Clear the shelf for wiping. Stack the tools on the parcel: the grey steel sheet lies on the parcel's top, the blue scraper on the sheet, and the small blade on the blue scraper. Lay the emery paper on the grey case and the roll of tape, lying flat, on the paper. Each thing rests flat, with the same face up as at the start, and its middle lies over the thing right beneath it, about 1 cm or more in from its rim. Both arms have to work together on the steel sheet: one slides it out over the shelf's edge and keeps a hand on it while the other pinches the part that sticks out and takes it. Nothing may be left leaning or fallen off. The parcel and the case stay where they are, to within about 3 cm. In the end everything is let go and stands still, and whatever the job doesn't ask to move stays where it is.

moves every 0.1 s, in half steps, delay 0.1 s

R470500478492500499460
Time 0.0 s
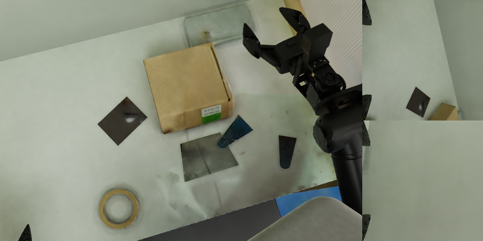C576 R547697368459527587590500543092e599691232 L411697248513558581599499485092e469679150

R440500455484502496460
R409490424478496496460
R402492404474492494460e482500514
R423498384477480493460e515498506
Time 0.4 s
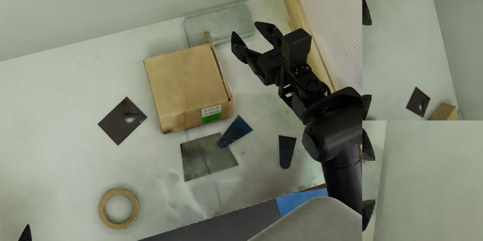C576 R535700357460542582590503542051e595692231 L411697248513558581599499485092e469679150

R447510372480470492460
R484526365480464492467
R501536361482458491482
R516556371485460488500e617474475
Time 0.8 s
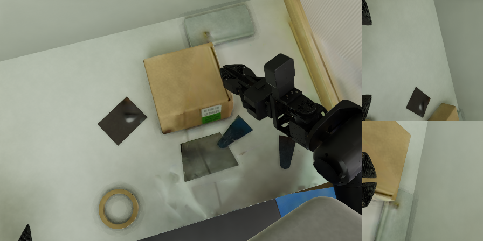C576 R525703330446555563579507561002e601691230 L411697248513558581599499485092e469679150

R507572372484460487500e614466482
R502586385483462483500
R490586393484464485500
R488578416488470487500
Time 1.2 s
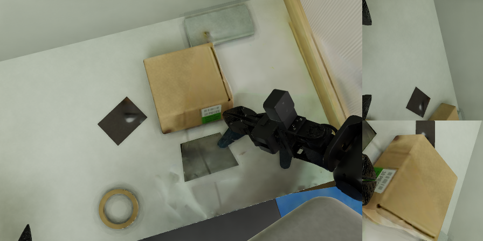C576 R525717306437566540559508580000e620685228 L411697248513558581599499485092e469679150

R489572434490476487500
R492538467496488494500
R497512490
hold
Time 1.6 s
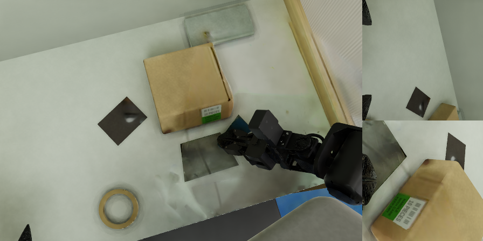C576 R523727295436572528549510587000e626682229 L411697248513558581599499485092e469679150

hold
hold
R484504509500504500500 L531512497503496486460
R467506517500508500500 L562524494506494474460
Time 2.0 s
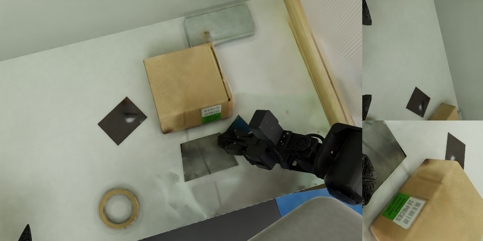C576 R523728296437572528550509586000e625683229 L411697248513557581599498485090e471679149

R453514522500512500500 L594538490509492461460
R449522527500514500500 L613542486510490452460e568442430
R459528516497506501500 L619548480507488449474e544400393
R475528510 L623558464501492449484
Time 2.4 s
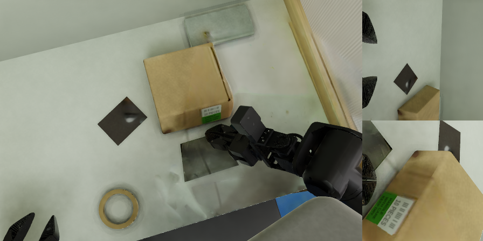C576 R515731300439572533556509582000e616687230 L430702248522545587595472490041e483674144

R491522507 L629560462500494446494
R493516502 L630556465503492443500e519416445
R501506486 L635556462501494442500e515428456
R509506467 L639558458499496442500
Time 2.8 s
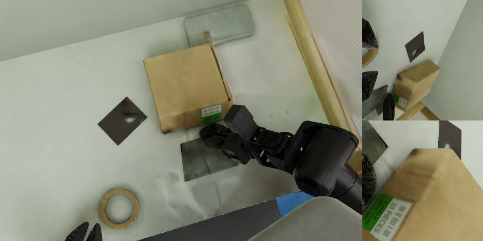C576 R513735301439572533556510582000e614688230 L455711242532531589579439493031e488657129

R515506444 L637554463499498442500
R521506431 L635552469498498439500e508490497
R522508423 L630552475497500441500e493506502
R522508423 L630554475495504440500
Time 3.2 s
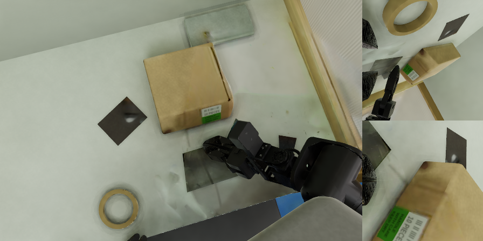C576 R515734292439571534556509582000e619686223 L481721236540517590548413495031e491652127

R522508421 L623554481495506442500
R522510421 L617552487493508446500
R522510421 L595542492494508455500e466542521
R523510419 L579534494496506462500e456538519
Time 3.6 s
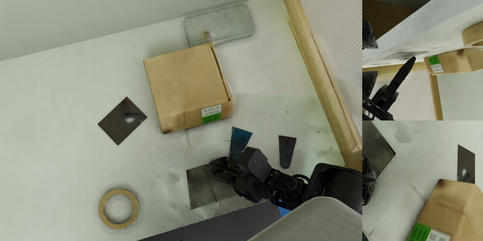C576 R519734278439571534556509582000e626682213 L504731232547503588511401497031e490658131

R520510433 L548524493497506480500
R515510446 L520508497498504493500
R510510469
R507510483e510492502 Le482498497
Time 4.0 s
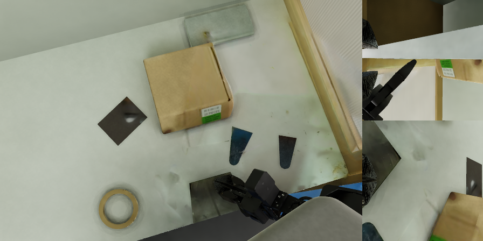C576 R521734268438571534556509582000e631677206 L512735232550498587498400498031e485663133

R505510491e509496505 Le482500497
R505510493 L503502497
R505510493
R505510493
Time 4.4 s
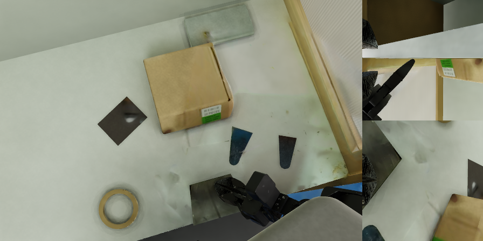C576 R522734267438571534556510582000e632676206 L512735232550498586498400498031e483662132

R504510495
R504510495
R504510495
R504510495
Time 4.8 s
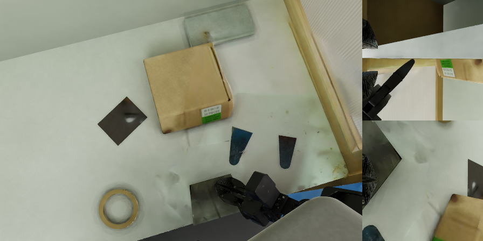C576 R522734267438571534556510582000e632676206 L512735232550498586498400499031e483662132

R504510495
R504510495
R504510495
R503496497
R503484499
R498484512
R487484529
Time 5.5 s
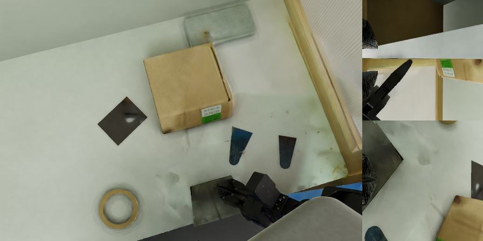C576 R522734266440573532556510582000e631677207 L512735232550498587498400499031e482662132

R482486536
R479484537
R480498529
R481514521
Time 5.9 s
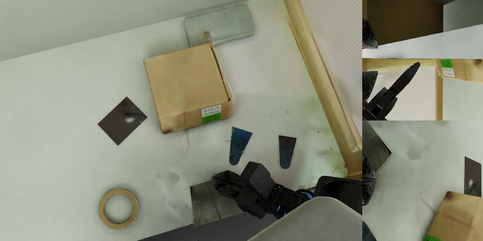C576 R520732272440573532556510582000e627681210 L512735232550498587498400499031e482662132

R486520508
R490512505
R499506485
R509506465
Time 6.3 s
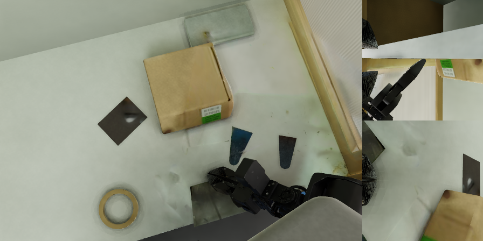C576 R517735273439572533556510582000e626681211 L512735232550498587498400499031e482662132

R514506454
R512506453
R508506469
R505506483
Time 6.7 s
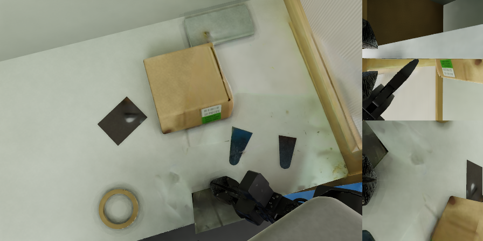C576 R519735267439571534556510582000e630678207 L512735232550498587498400499031e482662132

R504506495
R504506495
R504506495
R504504495
R504504495
R503504497
R503504497
R503504497
R503504497
R503504497
R503504497
R503504497
R503504497
R502492501503498497500 L503500510
R501482503506494496500 L507500520
R504482478508490497500 L510496530
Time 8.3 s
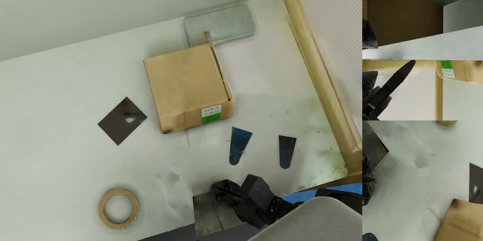C576 R520735265440573533555508583000e631677207 L512735232550499587499400499031e482663133

R506484457511488498500 L508494533e469512507
R501500464510488497500 L507496531e458512507
R496512488507490498500 L513498522
R495508507506496500500 L511498515503502499485
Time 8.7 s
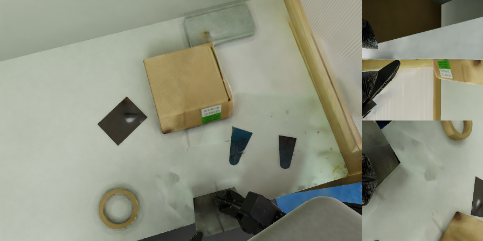C576 R521734259439572533549501587000e636674208 L513735238550498587499400499031e478665134

R501506503 L505496515502500501485
R504506501 L503498510500500500473e471502504
R504506501 L502496507500500500480e463502503
R504506501 L506500500502502501489
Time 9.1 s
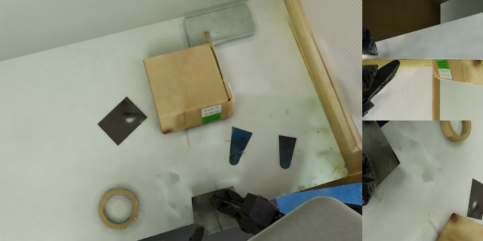C576 R520734260438571534548500588000e636674210 L514735240549498587499400499007e476666135

R504506501 L507498498
R504506501 L507498498
R504506501 L507498498
R504506501 L507498498
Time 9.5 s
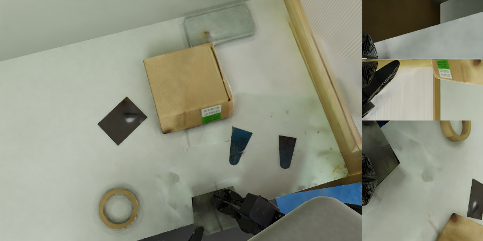C576 R520734260439571534548500588000e637674210 L514735240549498587499400498002e474666135

R504506501 L504498500
R504506501 L504498500
R504506501 L504498500
R504492501 L504498500
R504478501
R534448513 L499486502
R559420525 L490476505e476484491
R596418550 L489460502e471472482
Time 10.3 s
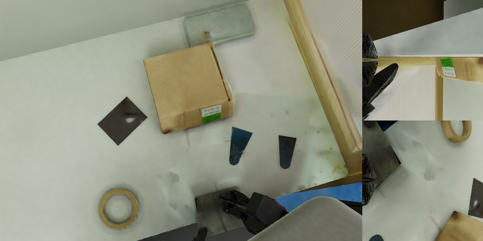C576 R526729260440573532547501588000e639670209 L515733240550497587498400498002e473665134

R615424564 L494448498
R577454551 L496464500
R529480524e522468504 L491490501
R498490506e507492509 L489504502
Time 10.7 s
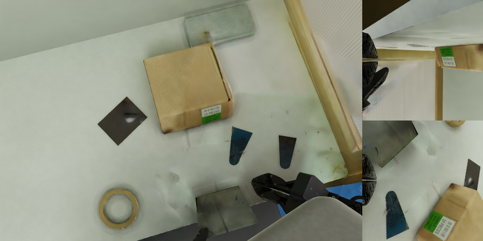C576 R542719268440573533548500588000e651656207 L516725240550497586498400498002e470660131

R495490507 L489504502
R493490506 L490504503
R493490506 L491502501
R496492505 L493502502
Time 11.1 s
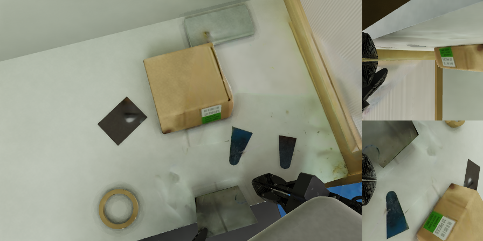C576 R543719268440573533548500588000e652655208 L515726240550497586498400498002e470660131

R497494503 L496502500
hold
hold
hold
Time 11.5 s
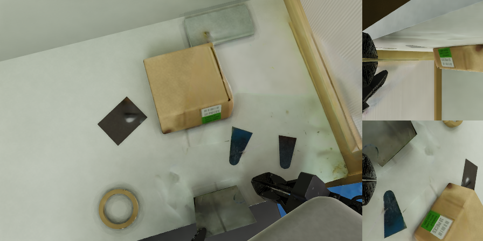C576 R542718268439572534548500588000e652655208 L515726240550498587499400498002e469660131

hold
L484484530498502499499
L469466559497506501499
L454446590501508503499
L452444601501510503499
L450448611504512501499
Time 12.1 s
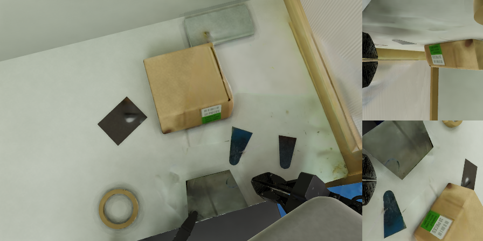C576 R542718268439572534548500588000e652655208 L508720252553501585498400502002e463663135

L451454616504514501499
L454466619506514502499
L455476622506516502499e451564610
L456484624504516500499e452560627
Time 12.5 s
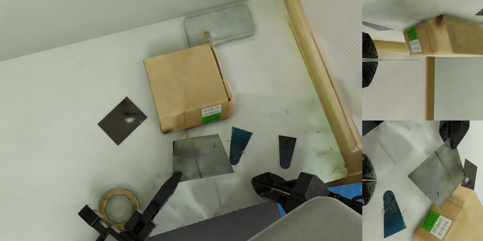C576 R542718268439572534548500588000e652655208 L499713275561500579498400501002e451673151

L452482627504516500499
L453486621504516501499
L450484618502516501499
L452488606502514501499
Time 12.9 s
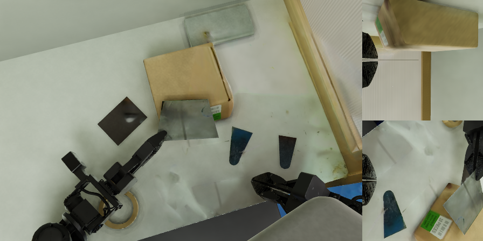C576 R542718268439572534548500588000e652655208 L490710299569498572498400499002e442681177

L453492598502512501499
L466510577500510500499
L475522565499508502499
L492534538497506501498
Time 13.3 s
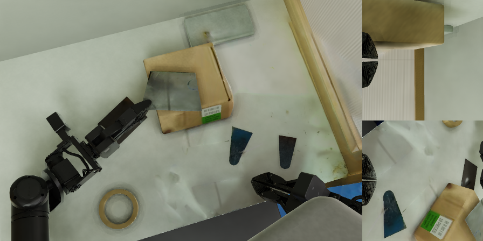C576 R542718268439572534548500588000e652655208 L481710316575497566498400498002e436680201

L500532522
L504524506498502499522
L506508502501502498522
L504500501501502498519
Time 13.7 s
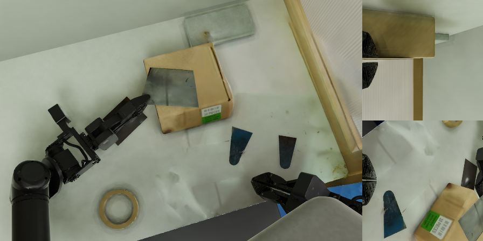C576 R542718268439572534548500588000e652655208 L480715320576498565498400499010e436678210

L504502500500500500508
hold
hold
hold
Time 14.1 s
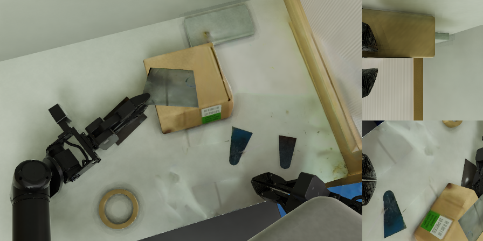C576 R542718268439572534548500588000e652655208 L481715320576498565498400499023e436678210

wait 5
L482498485
L464496471
L446480451500500504500
L440462440502500507500
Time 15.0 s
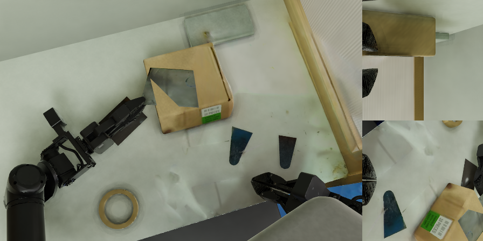C576 R542718268439572534548500588000e652655208 L477714316576497565498400498023e434677206

L460482431511500526500
L488510427519498544500
L518526426522500549540
L529530430522504549540
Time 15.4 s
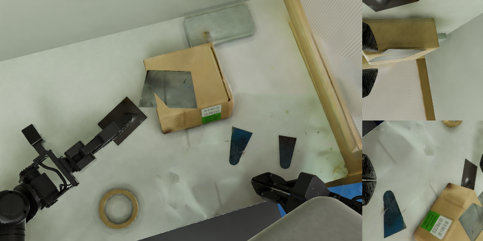C576 R542718268439572534548500588000e652655208 L470713304574508566520403489028e428674189

L551526447522506549540e515496422
L567520460520508548521e523502436
L593508476520510547510
L609504485520512548500
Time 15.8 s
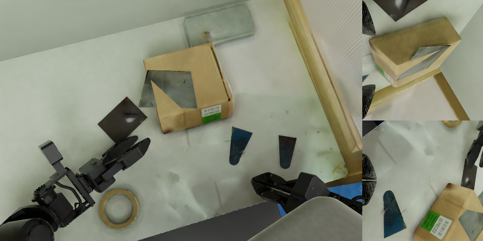C576 R542718268439572534548500588000e652655208 L480719295571525566553419474070e430673175

L628500492519518546500
L634500497517520543500
L629502501517522545500e531536536
L626504497517524545500e535538548
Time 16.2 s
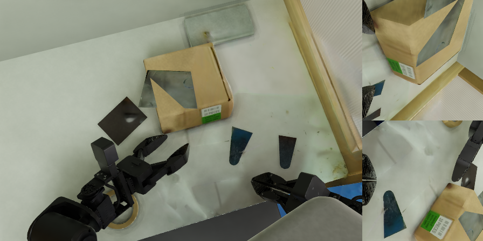C576 R542718268439572534548500588000e652655208 L503722294565542563574447459071e434676175

L614506499517526543500
L611510496516528543500
L599514494514528542500
L595512494513528539500
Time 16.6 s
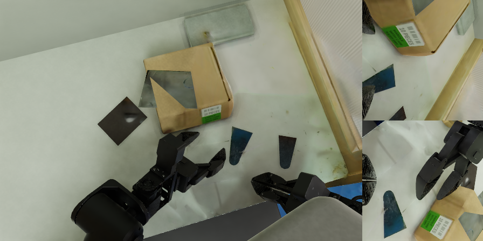C576 R542718268439572534548500588000e652655208 L523725294559557558578478442071e440683187

L576514493508524533500
L565510493507522526500
L536506497505512515500
L513504499502504505500
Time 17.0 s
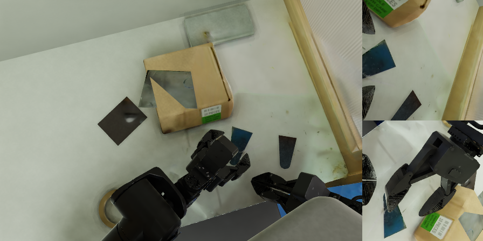C576 R542718268439572534548500588000e652655208 L536727293554565553571498430071e446685201

L498506499
L497504501
L497504501
L498504499
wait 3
L503520508
L509540516
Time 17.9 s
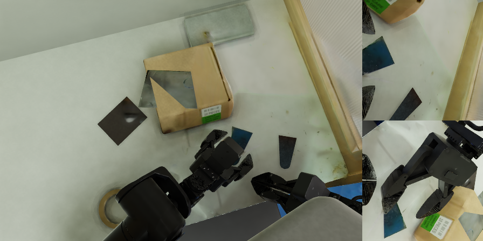C576 R542718268439572534548500588000e652655208 L537729293553566553571500429071e446686202

L513542516
L516534513
L512524509
L508520501
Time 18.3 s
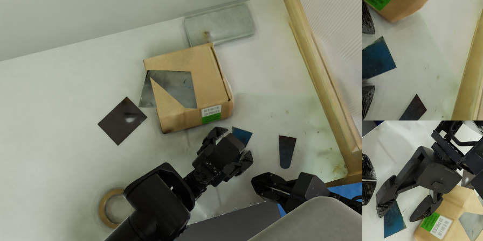C576 R542718268439572534548500588000e652655208 L539736296553566553571500429071e448686204

L501508496498502499484
L497504492498502499484
L493502491497500501460
L490504492499498502461
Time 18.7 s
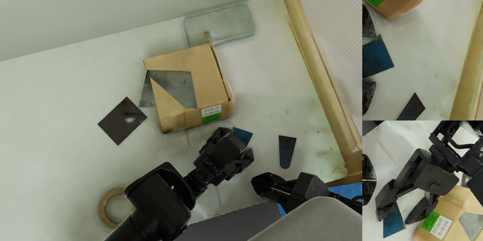C576 R542718268439572534548500588000e652655208 L540736296555565553570499429057e448686204

L491506495499498502471
L491510495497500501481
L493496495497500501480
L493482495497500501480
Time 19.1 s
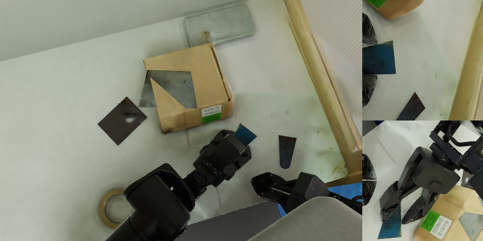C576 R542718268439572534548500588000e652655208 L540735296554565553570499429043e448686204

L496462499
L500446504
L502458507
L502480505e510504497
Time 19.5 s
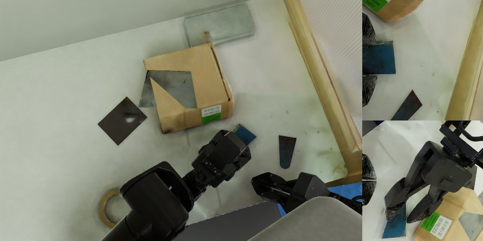C576 R542718268439572534548500588000e652655208 L539730295554566552570499429043e448686204

L502496501e508504495
L505496498
L503496499
L503496499
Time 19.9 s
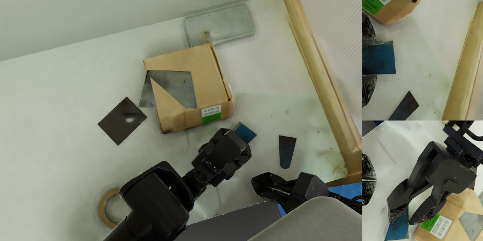C576 R542718268439572534548500588000e652655208 L539728295554566553570499429043e449686204

hold
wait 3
L484472509502508501490
L468446516503514499490
L436422542504518500490
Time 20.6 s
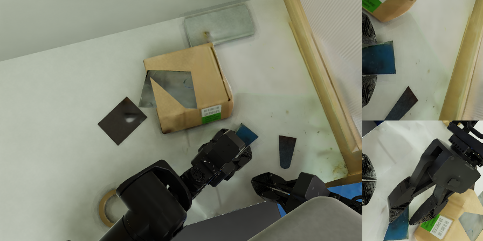C576 R542718268439572534548500588000e652655208 L538725295557565550567498426043e446685206

L422416551504520500490
L405430579506514502490
L401452588503508503490
L400476592500504504490
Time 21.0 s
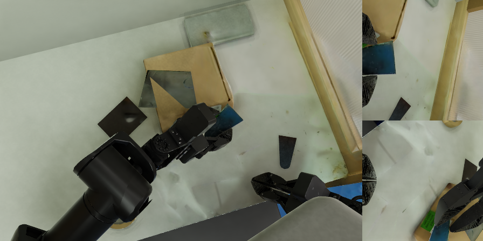C576 R542718268439572534548500588000e652655208 L524711305564564542556498417043e434675215

L405484590500504504490e477460538
L416498579499504504490e487470534
L427504570499502502490
L442520555
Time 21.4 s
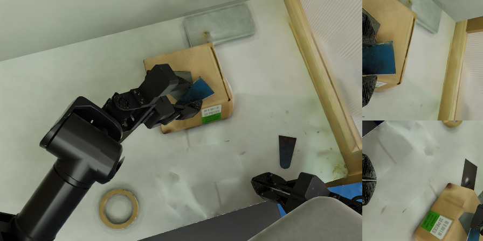C576 R542718268439572534548500588000e652655208 L508708321565565540553499415043e429667222

L452534541499502504490
L472540521
L486538514
L497524501498500499520
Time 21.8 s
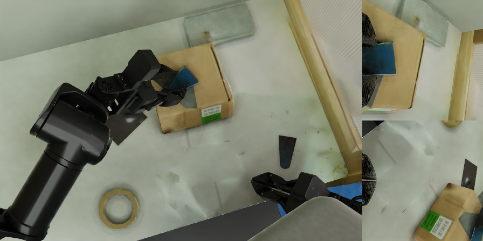C576 R542718268439572534548500588000e652655208 L500713328565566539552500414043e428665225

L499514497498500499520
L498504499500500500517
L498504499500500500507
L498504499
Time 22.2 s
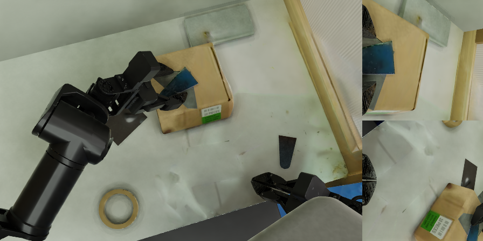C576 R542718268439572534548500588000e652655208 L500715328565565539551500414061e429665225

L496504499
L498504499
hold
hold
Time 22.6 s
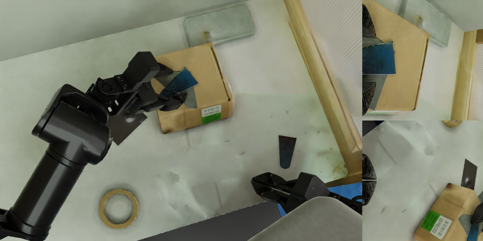C576 R542718268439572534548500588000e652655208 L500715328565565539552499414061e429665225

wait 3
L490478494499498502500
L482458486
L448466467501494503500
L420490447499490504500
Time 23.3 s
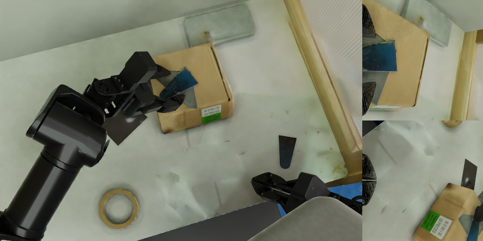C576 R542718268439572534548500588000e652655208 L497711326564566539552499415061e426664222

L390528429495484509531
L380542428495482509531
L380562438495480507524e471490405
L386574451495480507510e484496419
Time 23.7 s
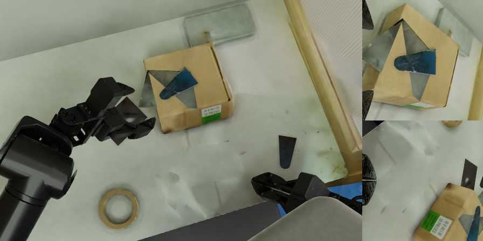C576 R542718268439572534548500588000e652655208 L476717313557570544561500421087e417660206

L411572463494482504500
L426562475496484505500
L461532489497492501500
L484512496
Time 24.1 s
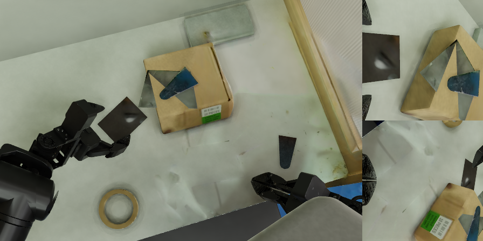C576 R542718268439572534548500588000e652655208 L461730307550573547570499428093e415659196

L497496503
L499496504
L500496504
L500496504
hold
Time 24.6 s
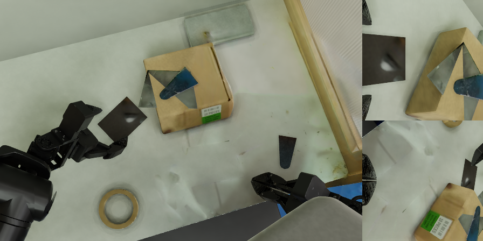C576 R542718268439572534548500588000e652655208 L459730307549573547570499429093e415659195

hold
hold
L506518507500496500500
L513538511500494500500
L519544512
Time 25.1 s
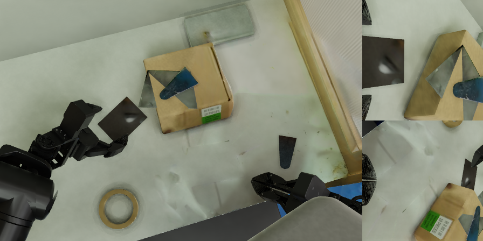C576 R542718268439572534548500588000e652655208 L460732308548573549571500430093e416661196

L519538512
L513526510
L507520503
L501508498500500500486
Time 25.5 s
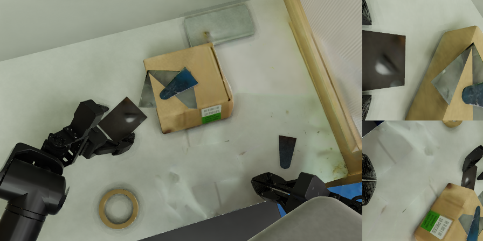C576 R542718268439572534548500588000e652655208 L462738310548573549572499430093e419665198

L497500492499500502486
L497500492499500502487
L497506492499500502493
L496492494
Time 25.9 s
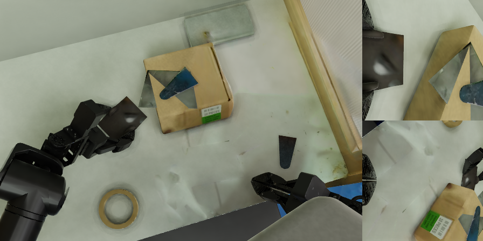C576 R542718268439572534548500588000e652655208 L463737310548572549572500430081e419664198

L496476494
L499446497
L499424502
L499446504e494492498
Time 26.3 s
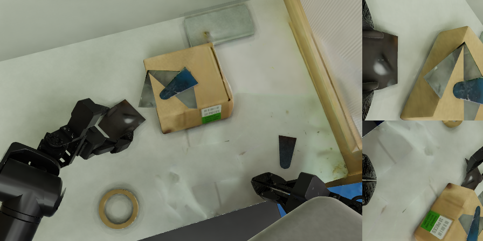C576 R542718268439572534548500588000e652655208 L462731309548573548572499430081e417662197

L499478504e503504497
L505502498
L504500500
hold
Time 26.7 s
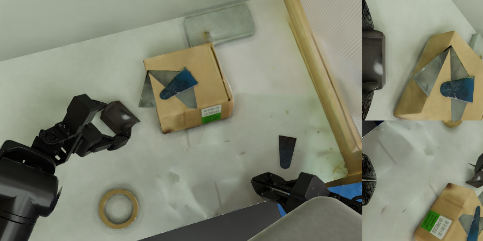C576 R542718268439572534548500588000e652655208 L462726310548573549572500430081e417661197

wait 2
L518484471498514499500
L535466443498526499500
L551458423502538501500
L563456415502544501500
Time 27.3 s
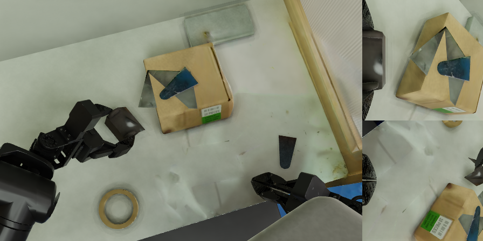C576 R542718268439572534548500588000e652655208 L469720301556573540559499420081e414657195

L573466417500548500500
L582474427500548500500
L595490443501548498500e514526520
L607498456501548496500e529546537
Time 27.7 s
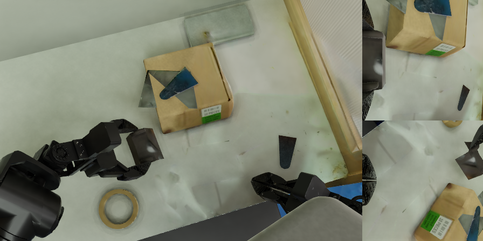C576 R542718268439572534548500588000e652655208 L482716287565573522533499406081e412653194

L621510470500546496500
L623518481501546496500
L625522489501546498500
L624524490500548500500
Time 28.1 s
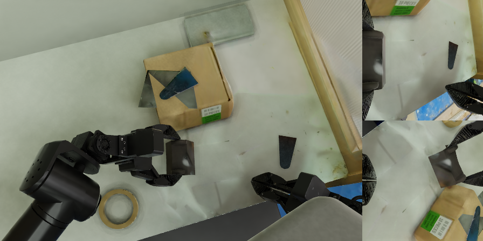C576 R542718268439572534548500588000e652655208 L505718281570572500500500400080e420663205

L620524495500546500500
L613526497499544502500e587538590
L591522499501536503500e579528574
L577514502500528500500
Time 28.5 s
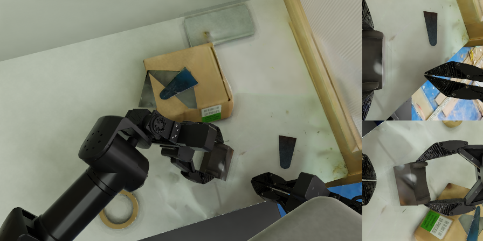C576 R542718268439572534548500588000e652655208 L527723279565572479469500405080e434671222

L537518504499514502500
L514520503
L498538499
L500552500
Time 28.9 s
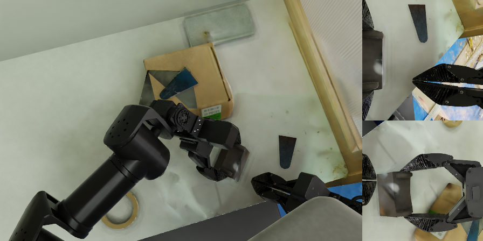C576 R542718268439572534548500588000e652655208 L534726280563573473461500408080e441673229

L500560496
L499556497
L497536497499500502512
L501514498500500500512
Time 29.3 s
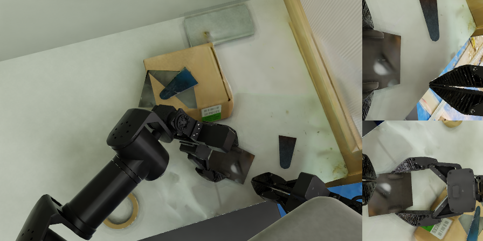C576 R542718268439572534548500588000e652655208 L534736280563573473461500408081e443675228

L503502499500500500510
L501502498500500500505
hold
hold
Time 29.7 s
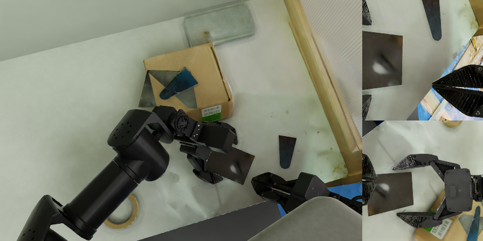C576 R542718268439572534548500588000e652654207 L534737280563573473461500408092e443675227

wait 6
R520516514501514503540 L489480500498496499500
R540532529502528505540 L477460498499492497500
R561546530499544502540 L443454493498480495500
R567542532499552502539 L415460486497470492500
R559528530501556503527 L382472484497458490500
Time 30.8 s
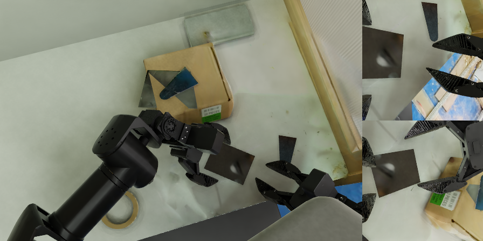C576 R550723275446569549567499574042e649652196 L527730278567571478469499405092e435673220

R554518526500556500517 L365478482498452489500
R544510519499556502506 L350482489499448491500e426450364
R543506521499556502500 L350478499501446492500e440440374
R541510516499554502500e432524450 L352472511500444494500
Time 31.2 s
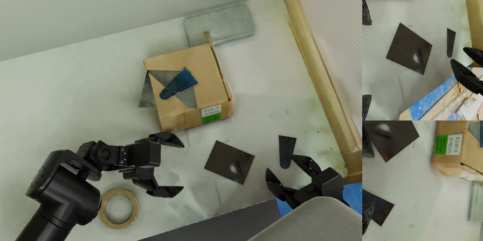C576 R561726281470568567591499542064e638655180 L502725276577564502503500400092e419664197

R538510519501552503500e435526464 L350472517500446496500
R529510513501542503500 L351468524501446498500
R522508511501534503500 L352470528500444500500
R510504506502518501500 L351468524500444500500e468388460
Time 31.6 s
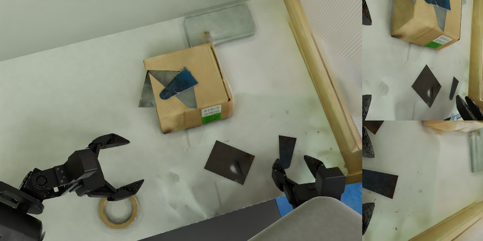C576 R570727285496567574600500506064e626659173 L470717282571560537547499412092e410645179

Re517506517 L368472515500452500500e487422456
Re533504526 L407482507499468502500
L396472509500460500500
L371460512503448499500
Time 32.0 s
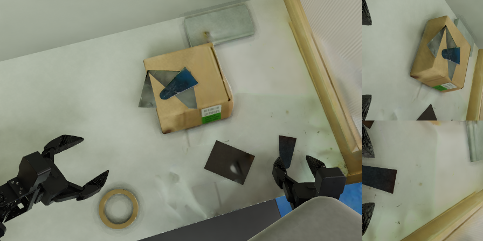C576 R570728285497567574600500504064e626660174 L451713284560560553567499426092e408635172

L358452511505444498500
Re518502515 L363452509505446498500
Re521502517 L389460504503456499500
L410466499502464501500
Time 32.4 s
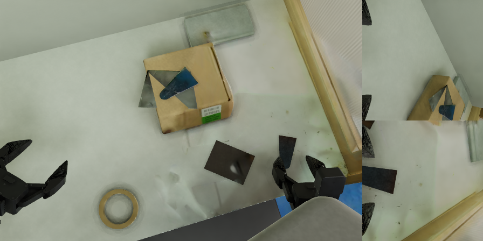C576 R570728285497567574600500504064e627661175 L425705286537558572589499455092e416642158

L451480500502480501500e517518485
L483492500502494501500e509514493
L499496502
hold
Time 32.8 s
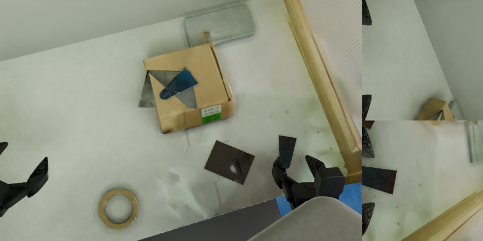C576 R570728285497567574600500504064e628661176 L416702286528558577594500466092e418644155

hold
hold
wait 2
R498518512
R492536525500502500500
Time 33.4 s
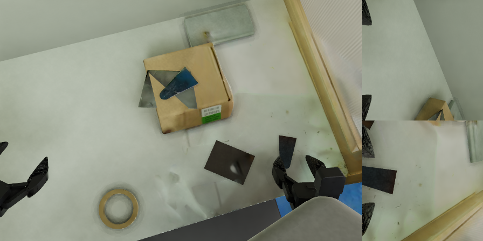C576 R570728285497567574600500504064e628661177 L416702286528558577594500466092e419644155

R494538528
R495532524
R499524514
R500520506e505510515
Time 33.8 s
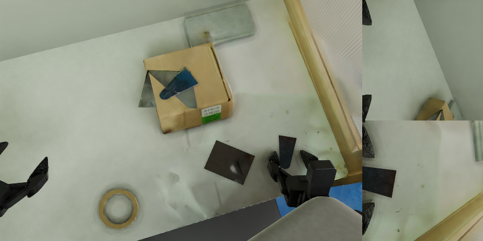C576 R569735290498567574600500503064e626666180 L416702286528558577594500466092e419644155

R498508499499500502484e511502511
R498502493498500499484
R500502489498500499460
R500504489498498499464
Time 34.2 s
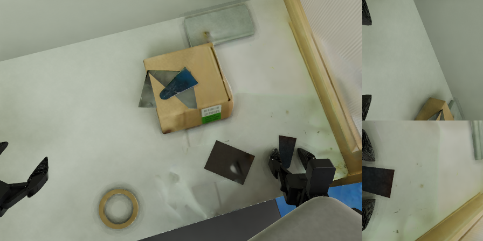C576 R569736291498566575600500502049e626667181 L416702286528558577594500466092e419644155

R499506491496498499474
R499506491496498499480
R500494494497500501480
R500480494497500501480
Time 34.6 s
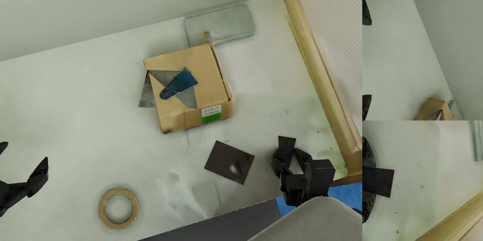C576 R569735290498567574600500503038e627667181 L416702286528558577594500466092e419644155

R501460496
R501446503
R503464503
R503486503
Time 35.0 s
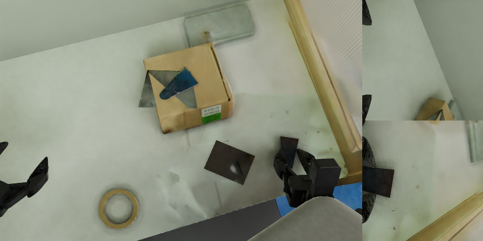C576 R569729289497568574600501503038e628666180 L416702286528558577594500466092e419644155

hold
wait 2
R473480524501494498490
R446462545501486498490
R411436575505482504490
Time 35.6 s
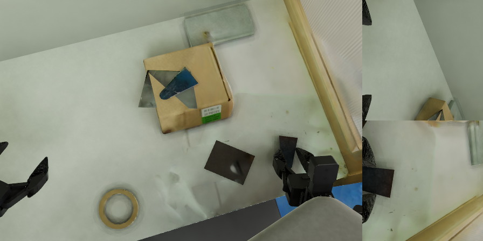C576 R566727290496569572600499507038e625669184 L416702286528558577594500466092e419644155

R395430583506480502490
R382428589507480503490
R376430587509480505490e411574641
R374440580507482505490e415550641
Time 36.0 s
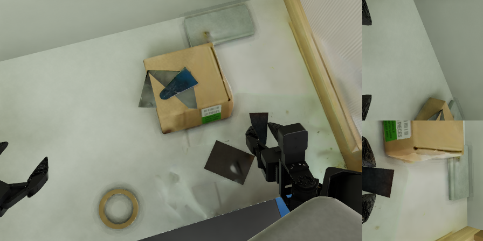C576 R545716304485568571598499521038e611686204 L416702286528558577594500466092e419644155

R373450577508482501490
R367460572506484502490
R369468567502486501490
R382480561499488502490e426488606
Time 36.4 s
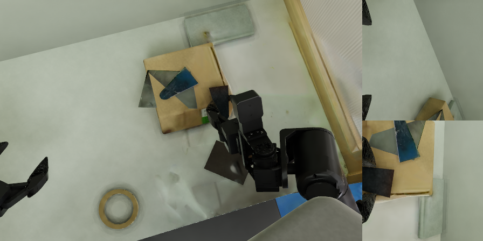C576 R521709318477566571595499532038e593692228 L416702286528558577594500466092e419644155

R393488555499492502490e448480600
R420510546499494497490
R429520534
R457530522
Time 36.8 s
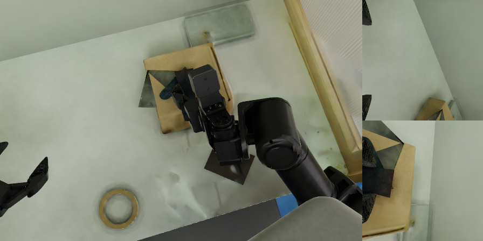C576 R502709328473567569593500537038e582689244 L416702286528558577594500466092e419644155

R475534510e523490535
R490522503501498498520e527492530
R501508503501498496520
R498498499500498500517
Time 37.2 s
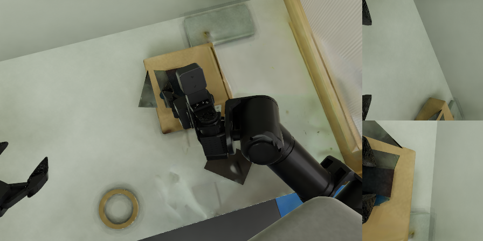C576 R497715330473567569593499537045e584688249 L416702286528558577594500466092e419644155

R500498500500500500507
hold
R499496502
R497496501
hold
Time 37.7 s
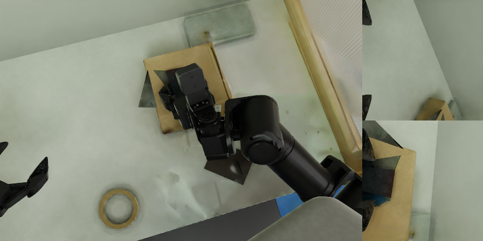C576 R497715330473568569593499538056e584688249 L416702286528558577594500466092e419644155

hold
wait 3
R509482488
R515464478498500499500
R535472449494502500500e523506485
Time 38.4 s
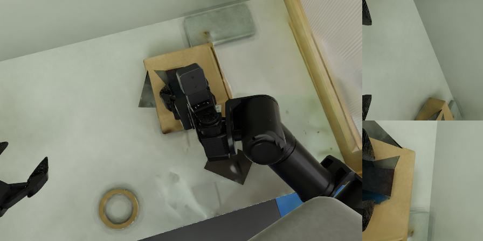C576 R499712329473568569593499538056e584688248 L416702286528558577594500466092e419644155

R552486426492502499500e544512470
R576510403491500495536
R583518391491498496536
R600514391491490496529
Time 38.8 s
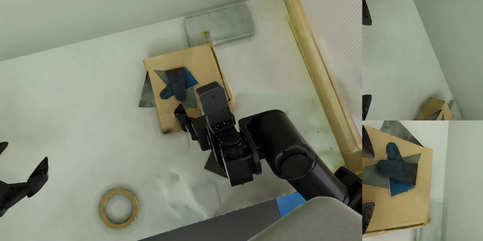C576 R510709313475571565593499537072e593690241 L416702286528558577594500466092e419644155

R609502397491482496512
R607498419495466496500e659458476
R597502433497454497500e682426496
R571530450501448496500
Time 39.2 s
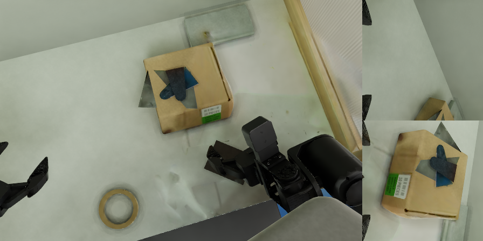C576 R528710294463575555584501555093e617686231 L416702286528558577594500466092e419644155

R538556452503446497500
R515576450501444498500e613402508
R506584446499440497500e595400531
R503582449500450496500
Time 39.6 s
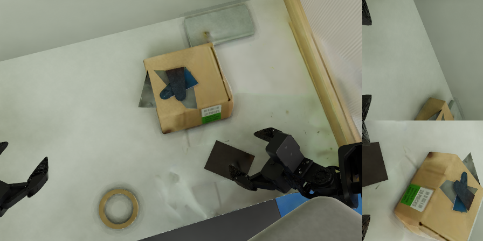C576 R534719287445573540559500581093e642670232 L416702286528558577594500466092e419644155

R501572460498462495500
R497540475496480499500
R502516494
hold
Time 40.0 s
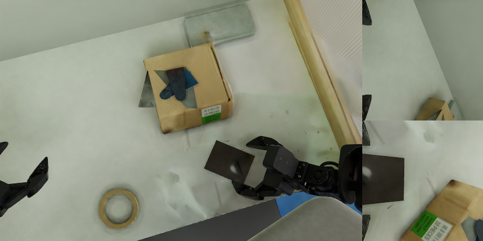C576 R533730281439574527540499592093e648661237 L416702286528558577594500466092e419644155

hold
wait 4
R491518501
R483536504
R478540502
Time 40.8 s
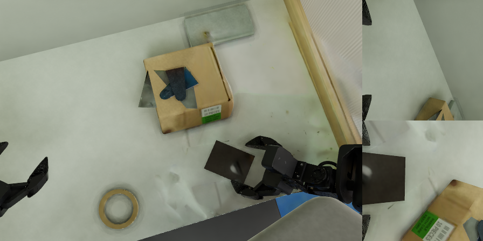C576 R533732281439575527539499592093e647662237 L416702286528558577594500466092e419644155

R479534505
R484524502
R491518501
R499506497499498502486
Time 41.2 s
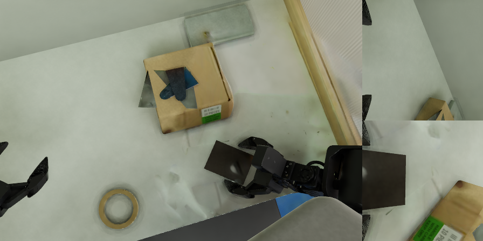C576 R529738282439574527539499592093e644667237 L416702286528558577594500466092e419644155

R508500495498498499486
R510500495499500497488
R508504497499502497493
R508492497
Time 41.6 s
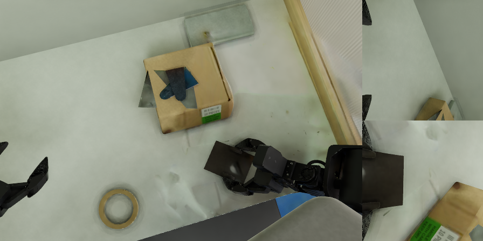C576 R529737282438574526538500592081e644666237 L416702286528558577594500466092e419644155

R507476498
R502446501
R499424502
R498446506
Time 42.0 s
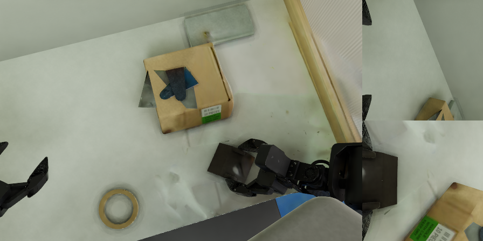C576 R530731281439575525539501592081e645665237 L416702286528558577594500466092e419644155

R496478509
hold
hold
hold
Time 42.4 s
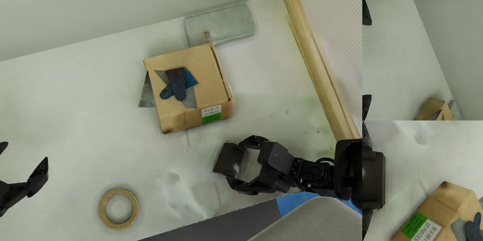C576 R530726282439575526539500592081e645665238 L416702286528558577594500466092e419644155

hold
R499476514502514505500
R498454527505530508500
R494436538506540511500
R491432546508546514500
R488432560509548514500
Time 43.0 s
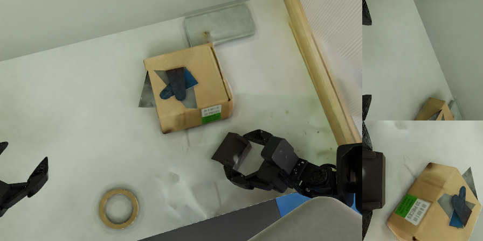C576 R530717288443570543559499581081e640671232 L416702286528558577594500466092e419644155

R484438563506548511500
R479444582507548509500
R472448599508548507500e367564521
R470470611503544503500
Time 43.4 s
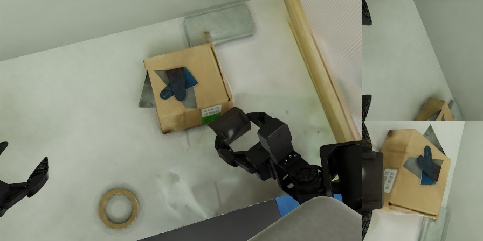C576 R528706303458564565583499555081e620685227 L416702286528558577594500466092e419644155

R464484619500540504500
R472488627501538503500
R478490627501538503500e421494583
R489486629501538503500e440482588
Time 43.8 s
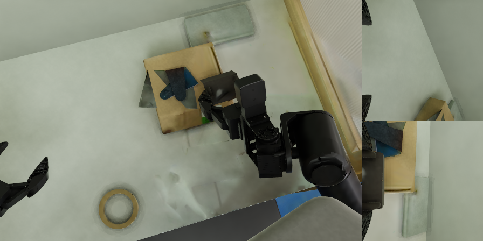C576 R523703328478563575596500528081e596691238 L416702286528558577594500466092e419644155

R498486626503534499500
R502482615504530500500
R507484604504528500500
R505490560502516501500e485480544
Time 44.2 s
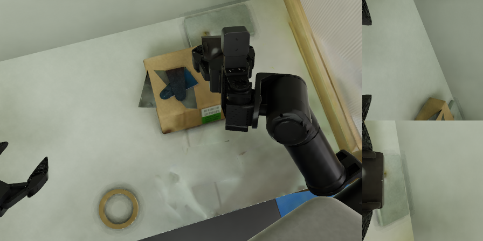C576 R523700352497561579600500504081e585687252 L416702286528558577594500466092e419644155

R501494520e504490523
hold
hold
hold
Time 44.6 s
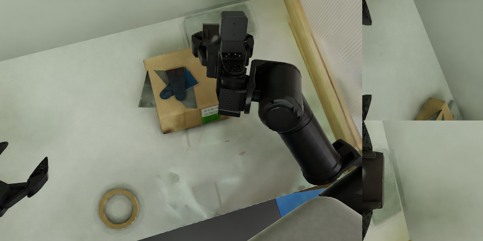C576 R524699357500561579600500500081e583685257 L416702286528558577594500466092e419644155

R500500504e500500500
R501498515503498499500e499498504
R499498530505494498500e497496507
R502496544505492498500e494494510
R505498553505490498500e492492514
R507500559505488498500e491490518
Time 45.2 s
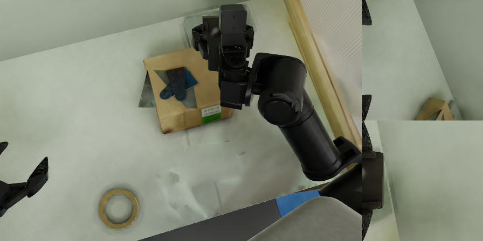C576 R523699363497558581600498505081e582684258 L416702286528558577594500466092e419644155

R512510558502486494500e490488520
R516516558498486495500e487486523
R520522553493486495500e487484523
R526526544491488496500e487484523
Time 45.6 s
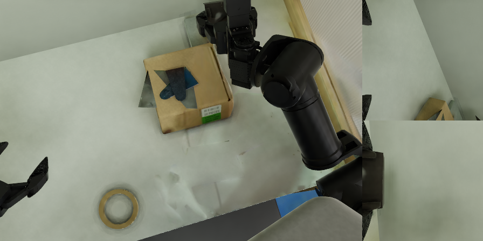C576 R526702375490558581599494516081e581681262 L416702286528558577594500466092e419644155

R527532534488488498500e488484521
R528536526484490498500e489484522
R528538515483492500500e489484522
R525532508482492502500e491486518
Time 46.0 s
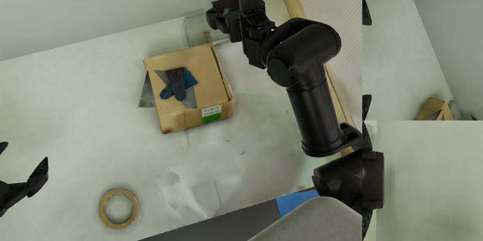C576 R531709381485566574597494525081e579678266 L416702286528558577594500466092e419644155

R523532501481494504500e490488513
R517524500485496505500e491490512
R512518496490498505500e495494507
R506512496493498502500e497496503
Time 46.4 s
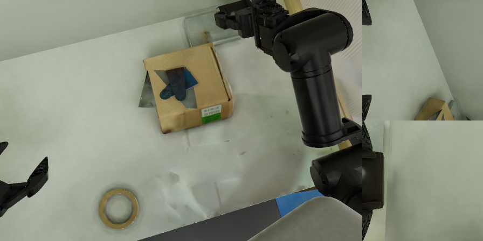C576 R535715381481573565595498530081e577676269 L416702286528558577594500466092e419644155

R501504498e497498501
hold
hold
hold
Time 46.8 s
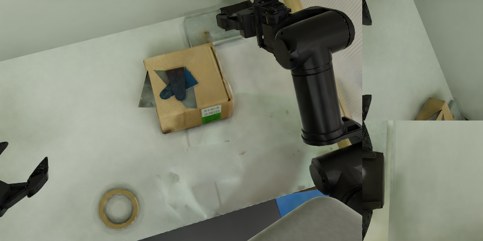C576 R536716381480575564595499531081e577676269 L416702286528558577594500466092e419644155

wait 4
R500534500
R500570500
R505588493
R507576492e531510491
R507548492e529506498
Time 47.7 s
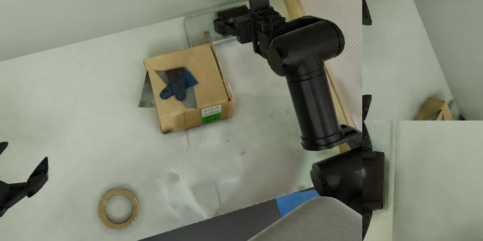C576 R535726382479574564595501531081e578677268 L416702286528558577594500466092e419644155

R512522496
hold
hold
hold
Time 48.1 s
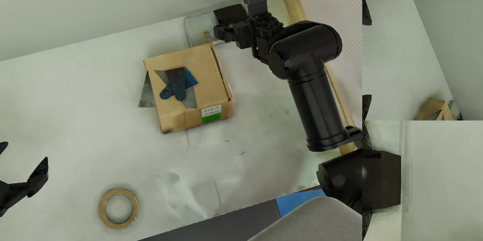C576 R536731381480575563595500531081e581678268 L416702286528558577594500466092e419644155

R502498501502500501512
R502498501502500501512
R499480491500500500510
R496460483500500500505e519500501
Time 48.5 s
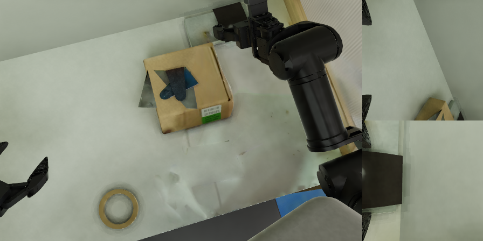C576 R536730380480575563595500531090e581678267 L416702286528558577594500466092e419644155

R481438465506500502500e519512484
R481434445508498501500
R461434414509496504460
R454434398510496506460
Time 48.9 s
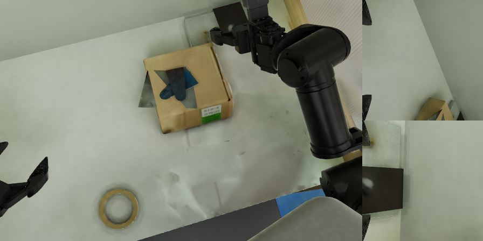C576 R532719372479572566595499531091e583681263 L416702286528558577594500466092e419644155

R446444385509492505460e494536427
R446454380507488505471e506530434
R441474376506482502486
R437488375504478501494
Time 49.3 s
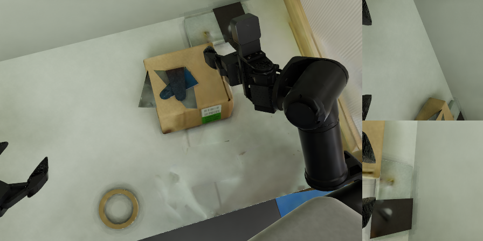C576 R522708349473568569593499537047e581687250 L416702286528558577594500466092e419644155

R431504370499472502500
R430512372497470501500
R431524374496468499500e539508472
R429530374497466497500e547504488
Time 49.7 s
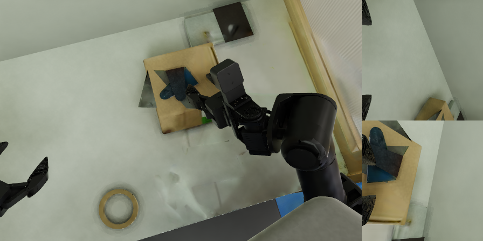C576 R508708324460567562584500554043e583691239 L416702286528558577594500466092e419644155

R432534381496464494500
R425532378495462496500
R422528381497462497500
R421526383497460497500e514492531
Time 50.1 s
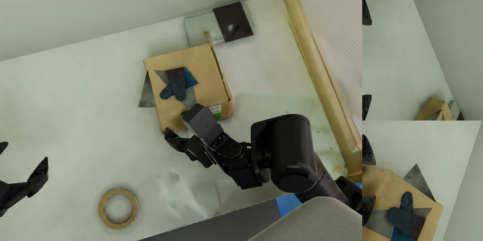C576 R493714301448570548568500573043e589691239 L416702286528558577594500466092e419644155

R418524384497458497500e503488546
R420526392500460496500
R417522393500460496500
R420518398500462496500
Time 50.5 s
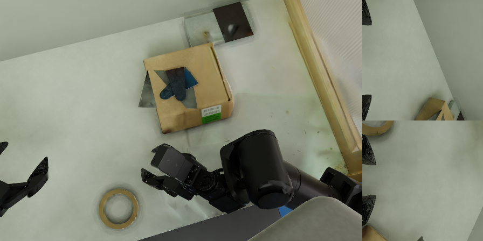C576 R477720278438572531545500589043e588689245 L416702286528558577594500466092e419644155

R432512416499468497500e466478555
R442510428499472497500e469474559
R471508469503484497500
R487500489502494501500
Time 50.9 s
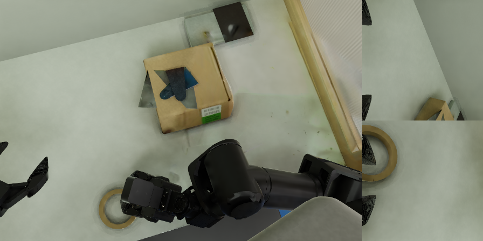C576 R465722262435574517526500597043e582686253 L416702286528558577594500466092e419644155

hold
hold
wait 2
R492518503
R484538507
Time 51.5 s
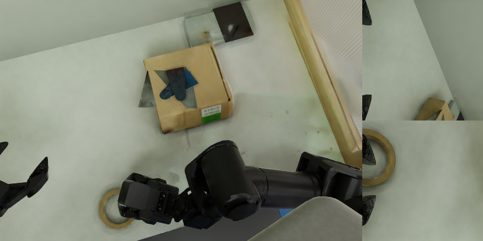C576 R463723261434573516524500597043e581685255 L416702286528558577594500466092e419644155

R489550506
R488546504e500490522
R493536502501500498491e500490522
R500528504501500496491
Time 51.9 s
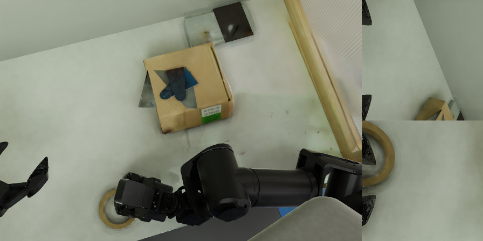C576 R460731262434573516524500597042e582684257 L416702286528558577594500466092e419644155

R502516501501500498460
R500506500500500500463
R501504498500500500474
R502504501500500500486
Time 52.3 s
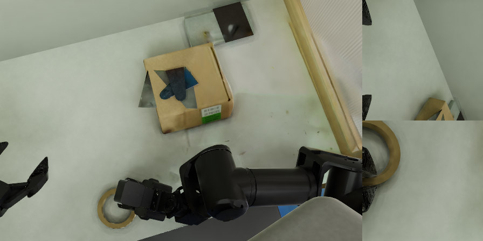C576 R460733263434574517524500597015e582684259 L416702286528558577594500466092e419644155

R502492501498500499486
R503482499498500499486
R499460502e490490515
R496444500e486488518
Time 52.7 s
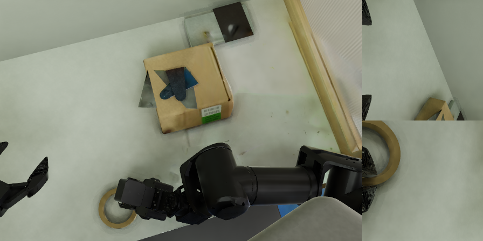C576 R461731262435574516524500597015e582683259 L416702286528558577594500466092e419644155

R494460504
R493482502
hold
hold
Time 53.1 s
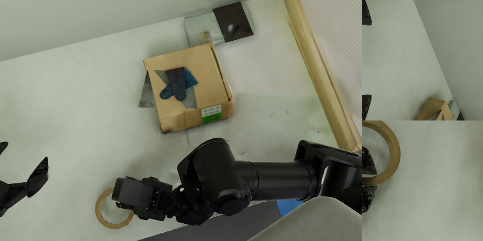C576 R460725263435574516524500597015e581682260 L416702286528558577594500466092e419644155

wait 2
R522492526502516501490
R544484553502532501490
R566480573499546502490
R575474583499552504490
R584472587499554504490e545516466
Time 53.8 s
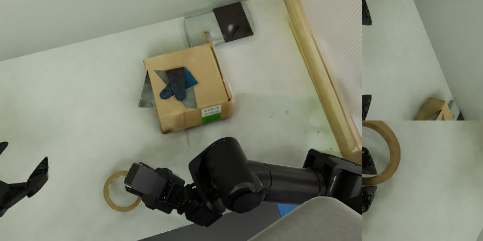C576 R470721275440573533547499588015e585686255 L416702286528558577594500466092e419644155

R587468590499556504490e539510472
R592466594501554503490
R595464593501554503490
R599462592501552503490
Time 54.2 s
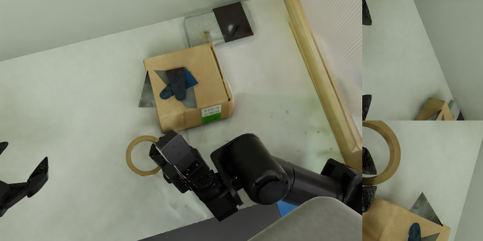C576 R488714294456571555578499563015e592688249 L416702286528558577594500466092e419644155

R599460592501550503490
R601462593500548500490
R600462595500546500490
R594468599501546503490
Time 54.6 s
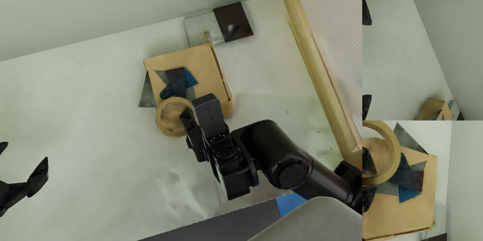C576 R508706313478571567594499533015e592689246 L416702286528558577594500466092e419644155

R596480602499548504490
R593498607497546501490
R585508613497544503490
R576520620497540501490
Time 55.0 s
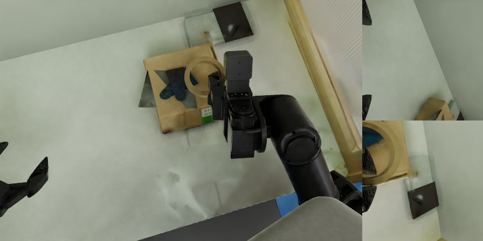C576 R527704334499571571600500501015e581690242 L416702286528558577594500466092e419644155

R566528622497536501490
R557540619496534500490e506470578
R553546617496532500490e509464583
R545550604497526497490
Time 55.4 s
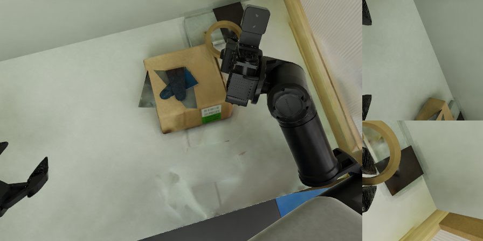C576 R539711358516573566597501475015e580685255 L416702286528558577594500466092e419644155

R538550590499522497490
R528552567498516499490
R521552551497514501490e505472543
R512546530497508501490e513478533
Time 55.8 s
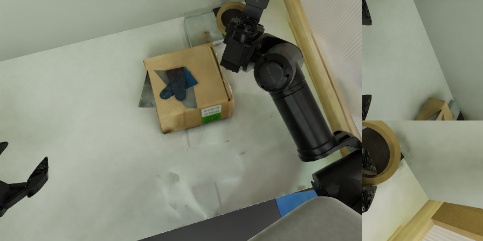C576 R546721374526574562592500461015e579679265 L416702286528558577594500466092e419644155

R512540520501504498490
R503522508501502498524
R501508503501500498524
R499500502500498500521
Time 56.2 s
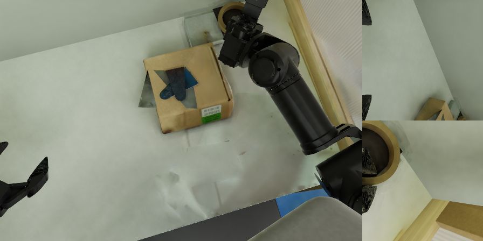C576 R548728377528574561591500458023e580677269 L416702286528558577594500466092e419644155

R500500500500500500509
hold
hold
hold
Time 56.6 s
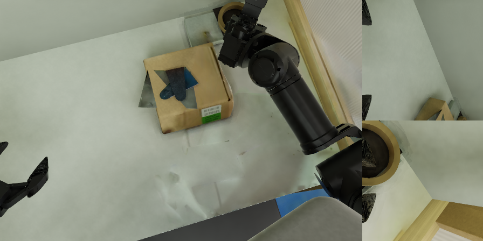C576 R548728377528574561591500458038e580677269 L416702286528558577594500466092e419644155

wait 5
R499476497
R500450494
R496430466507500498500
R496426438512502496500e532526467
R489444401516496493500e546542443
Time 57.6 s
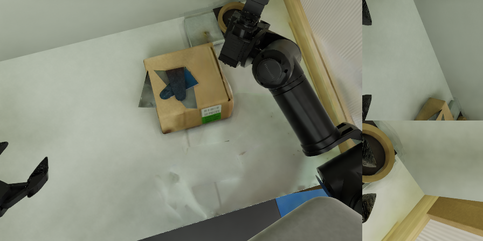C576 R548717373530572563590500457038e581679266 L416702286528558577594500466092e419644155

R489450386519492490500
R492476398519484490500
R497496419517480494500
R506504457510486495500
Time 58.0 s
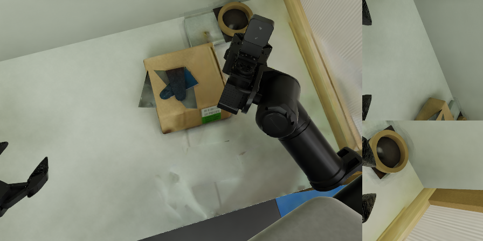C576 R546708354529561574593500463038e588687253 L416702286528558577594500466092e419644155

R501506481503494499500
hold
hold
hold
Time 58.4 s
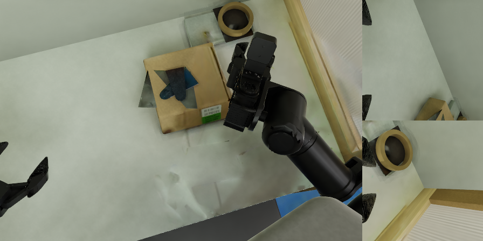C576 R547708350527558577594500467038e594688248 L416702286528558577594500466092e419644155

hold
hold
hold
hold
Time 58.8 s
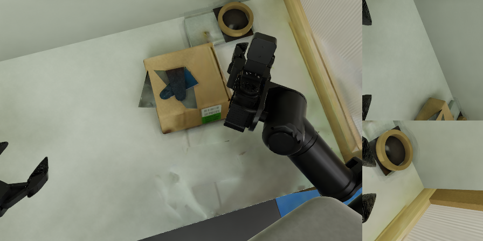C576 R547708350527558577594500467038e594688248 L416702286528558577594500466092e419644155

hold
hold
hold
hold
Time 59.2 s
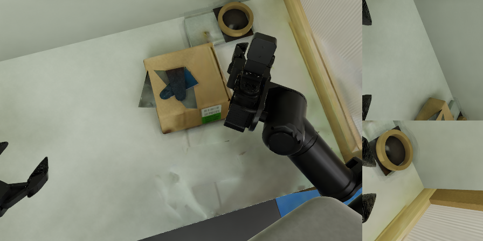C576 R547708350527558577594500467038e594688248 L416702286528558577594500466092e419644155

hold
hold
hold
hold
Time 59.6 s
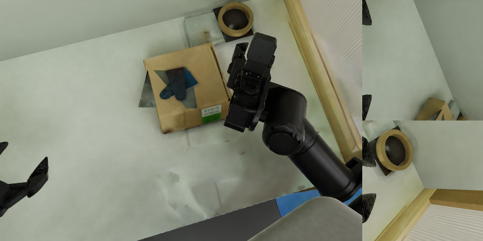C576 R547708350527558577594500467038e594688248 L416702286528558577594500466092e419644155

done
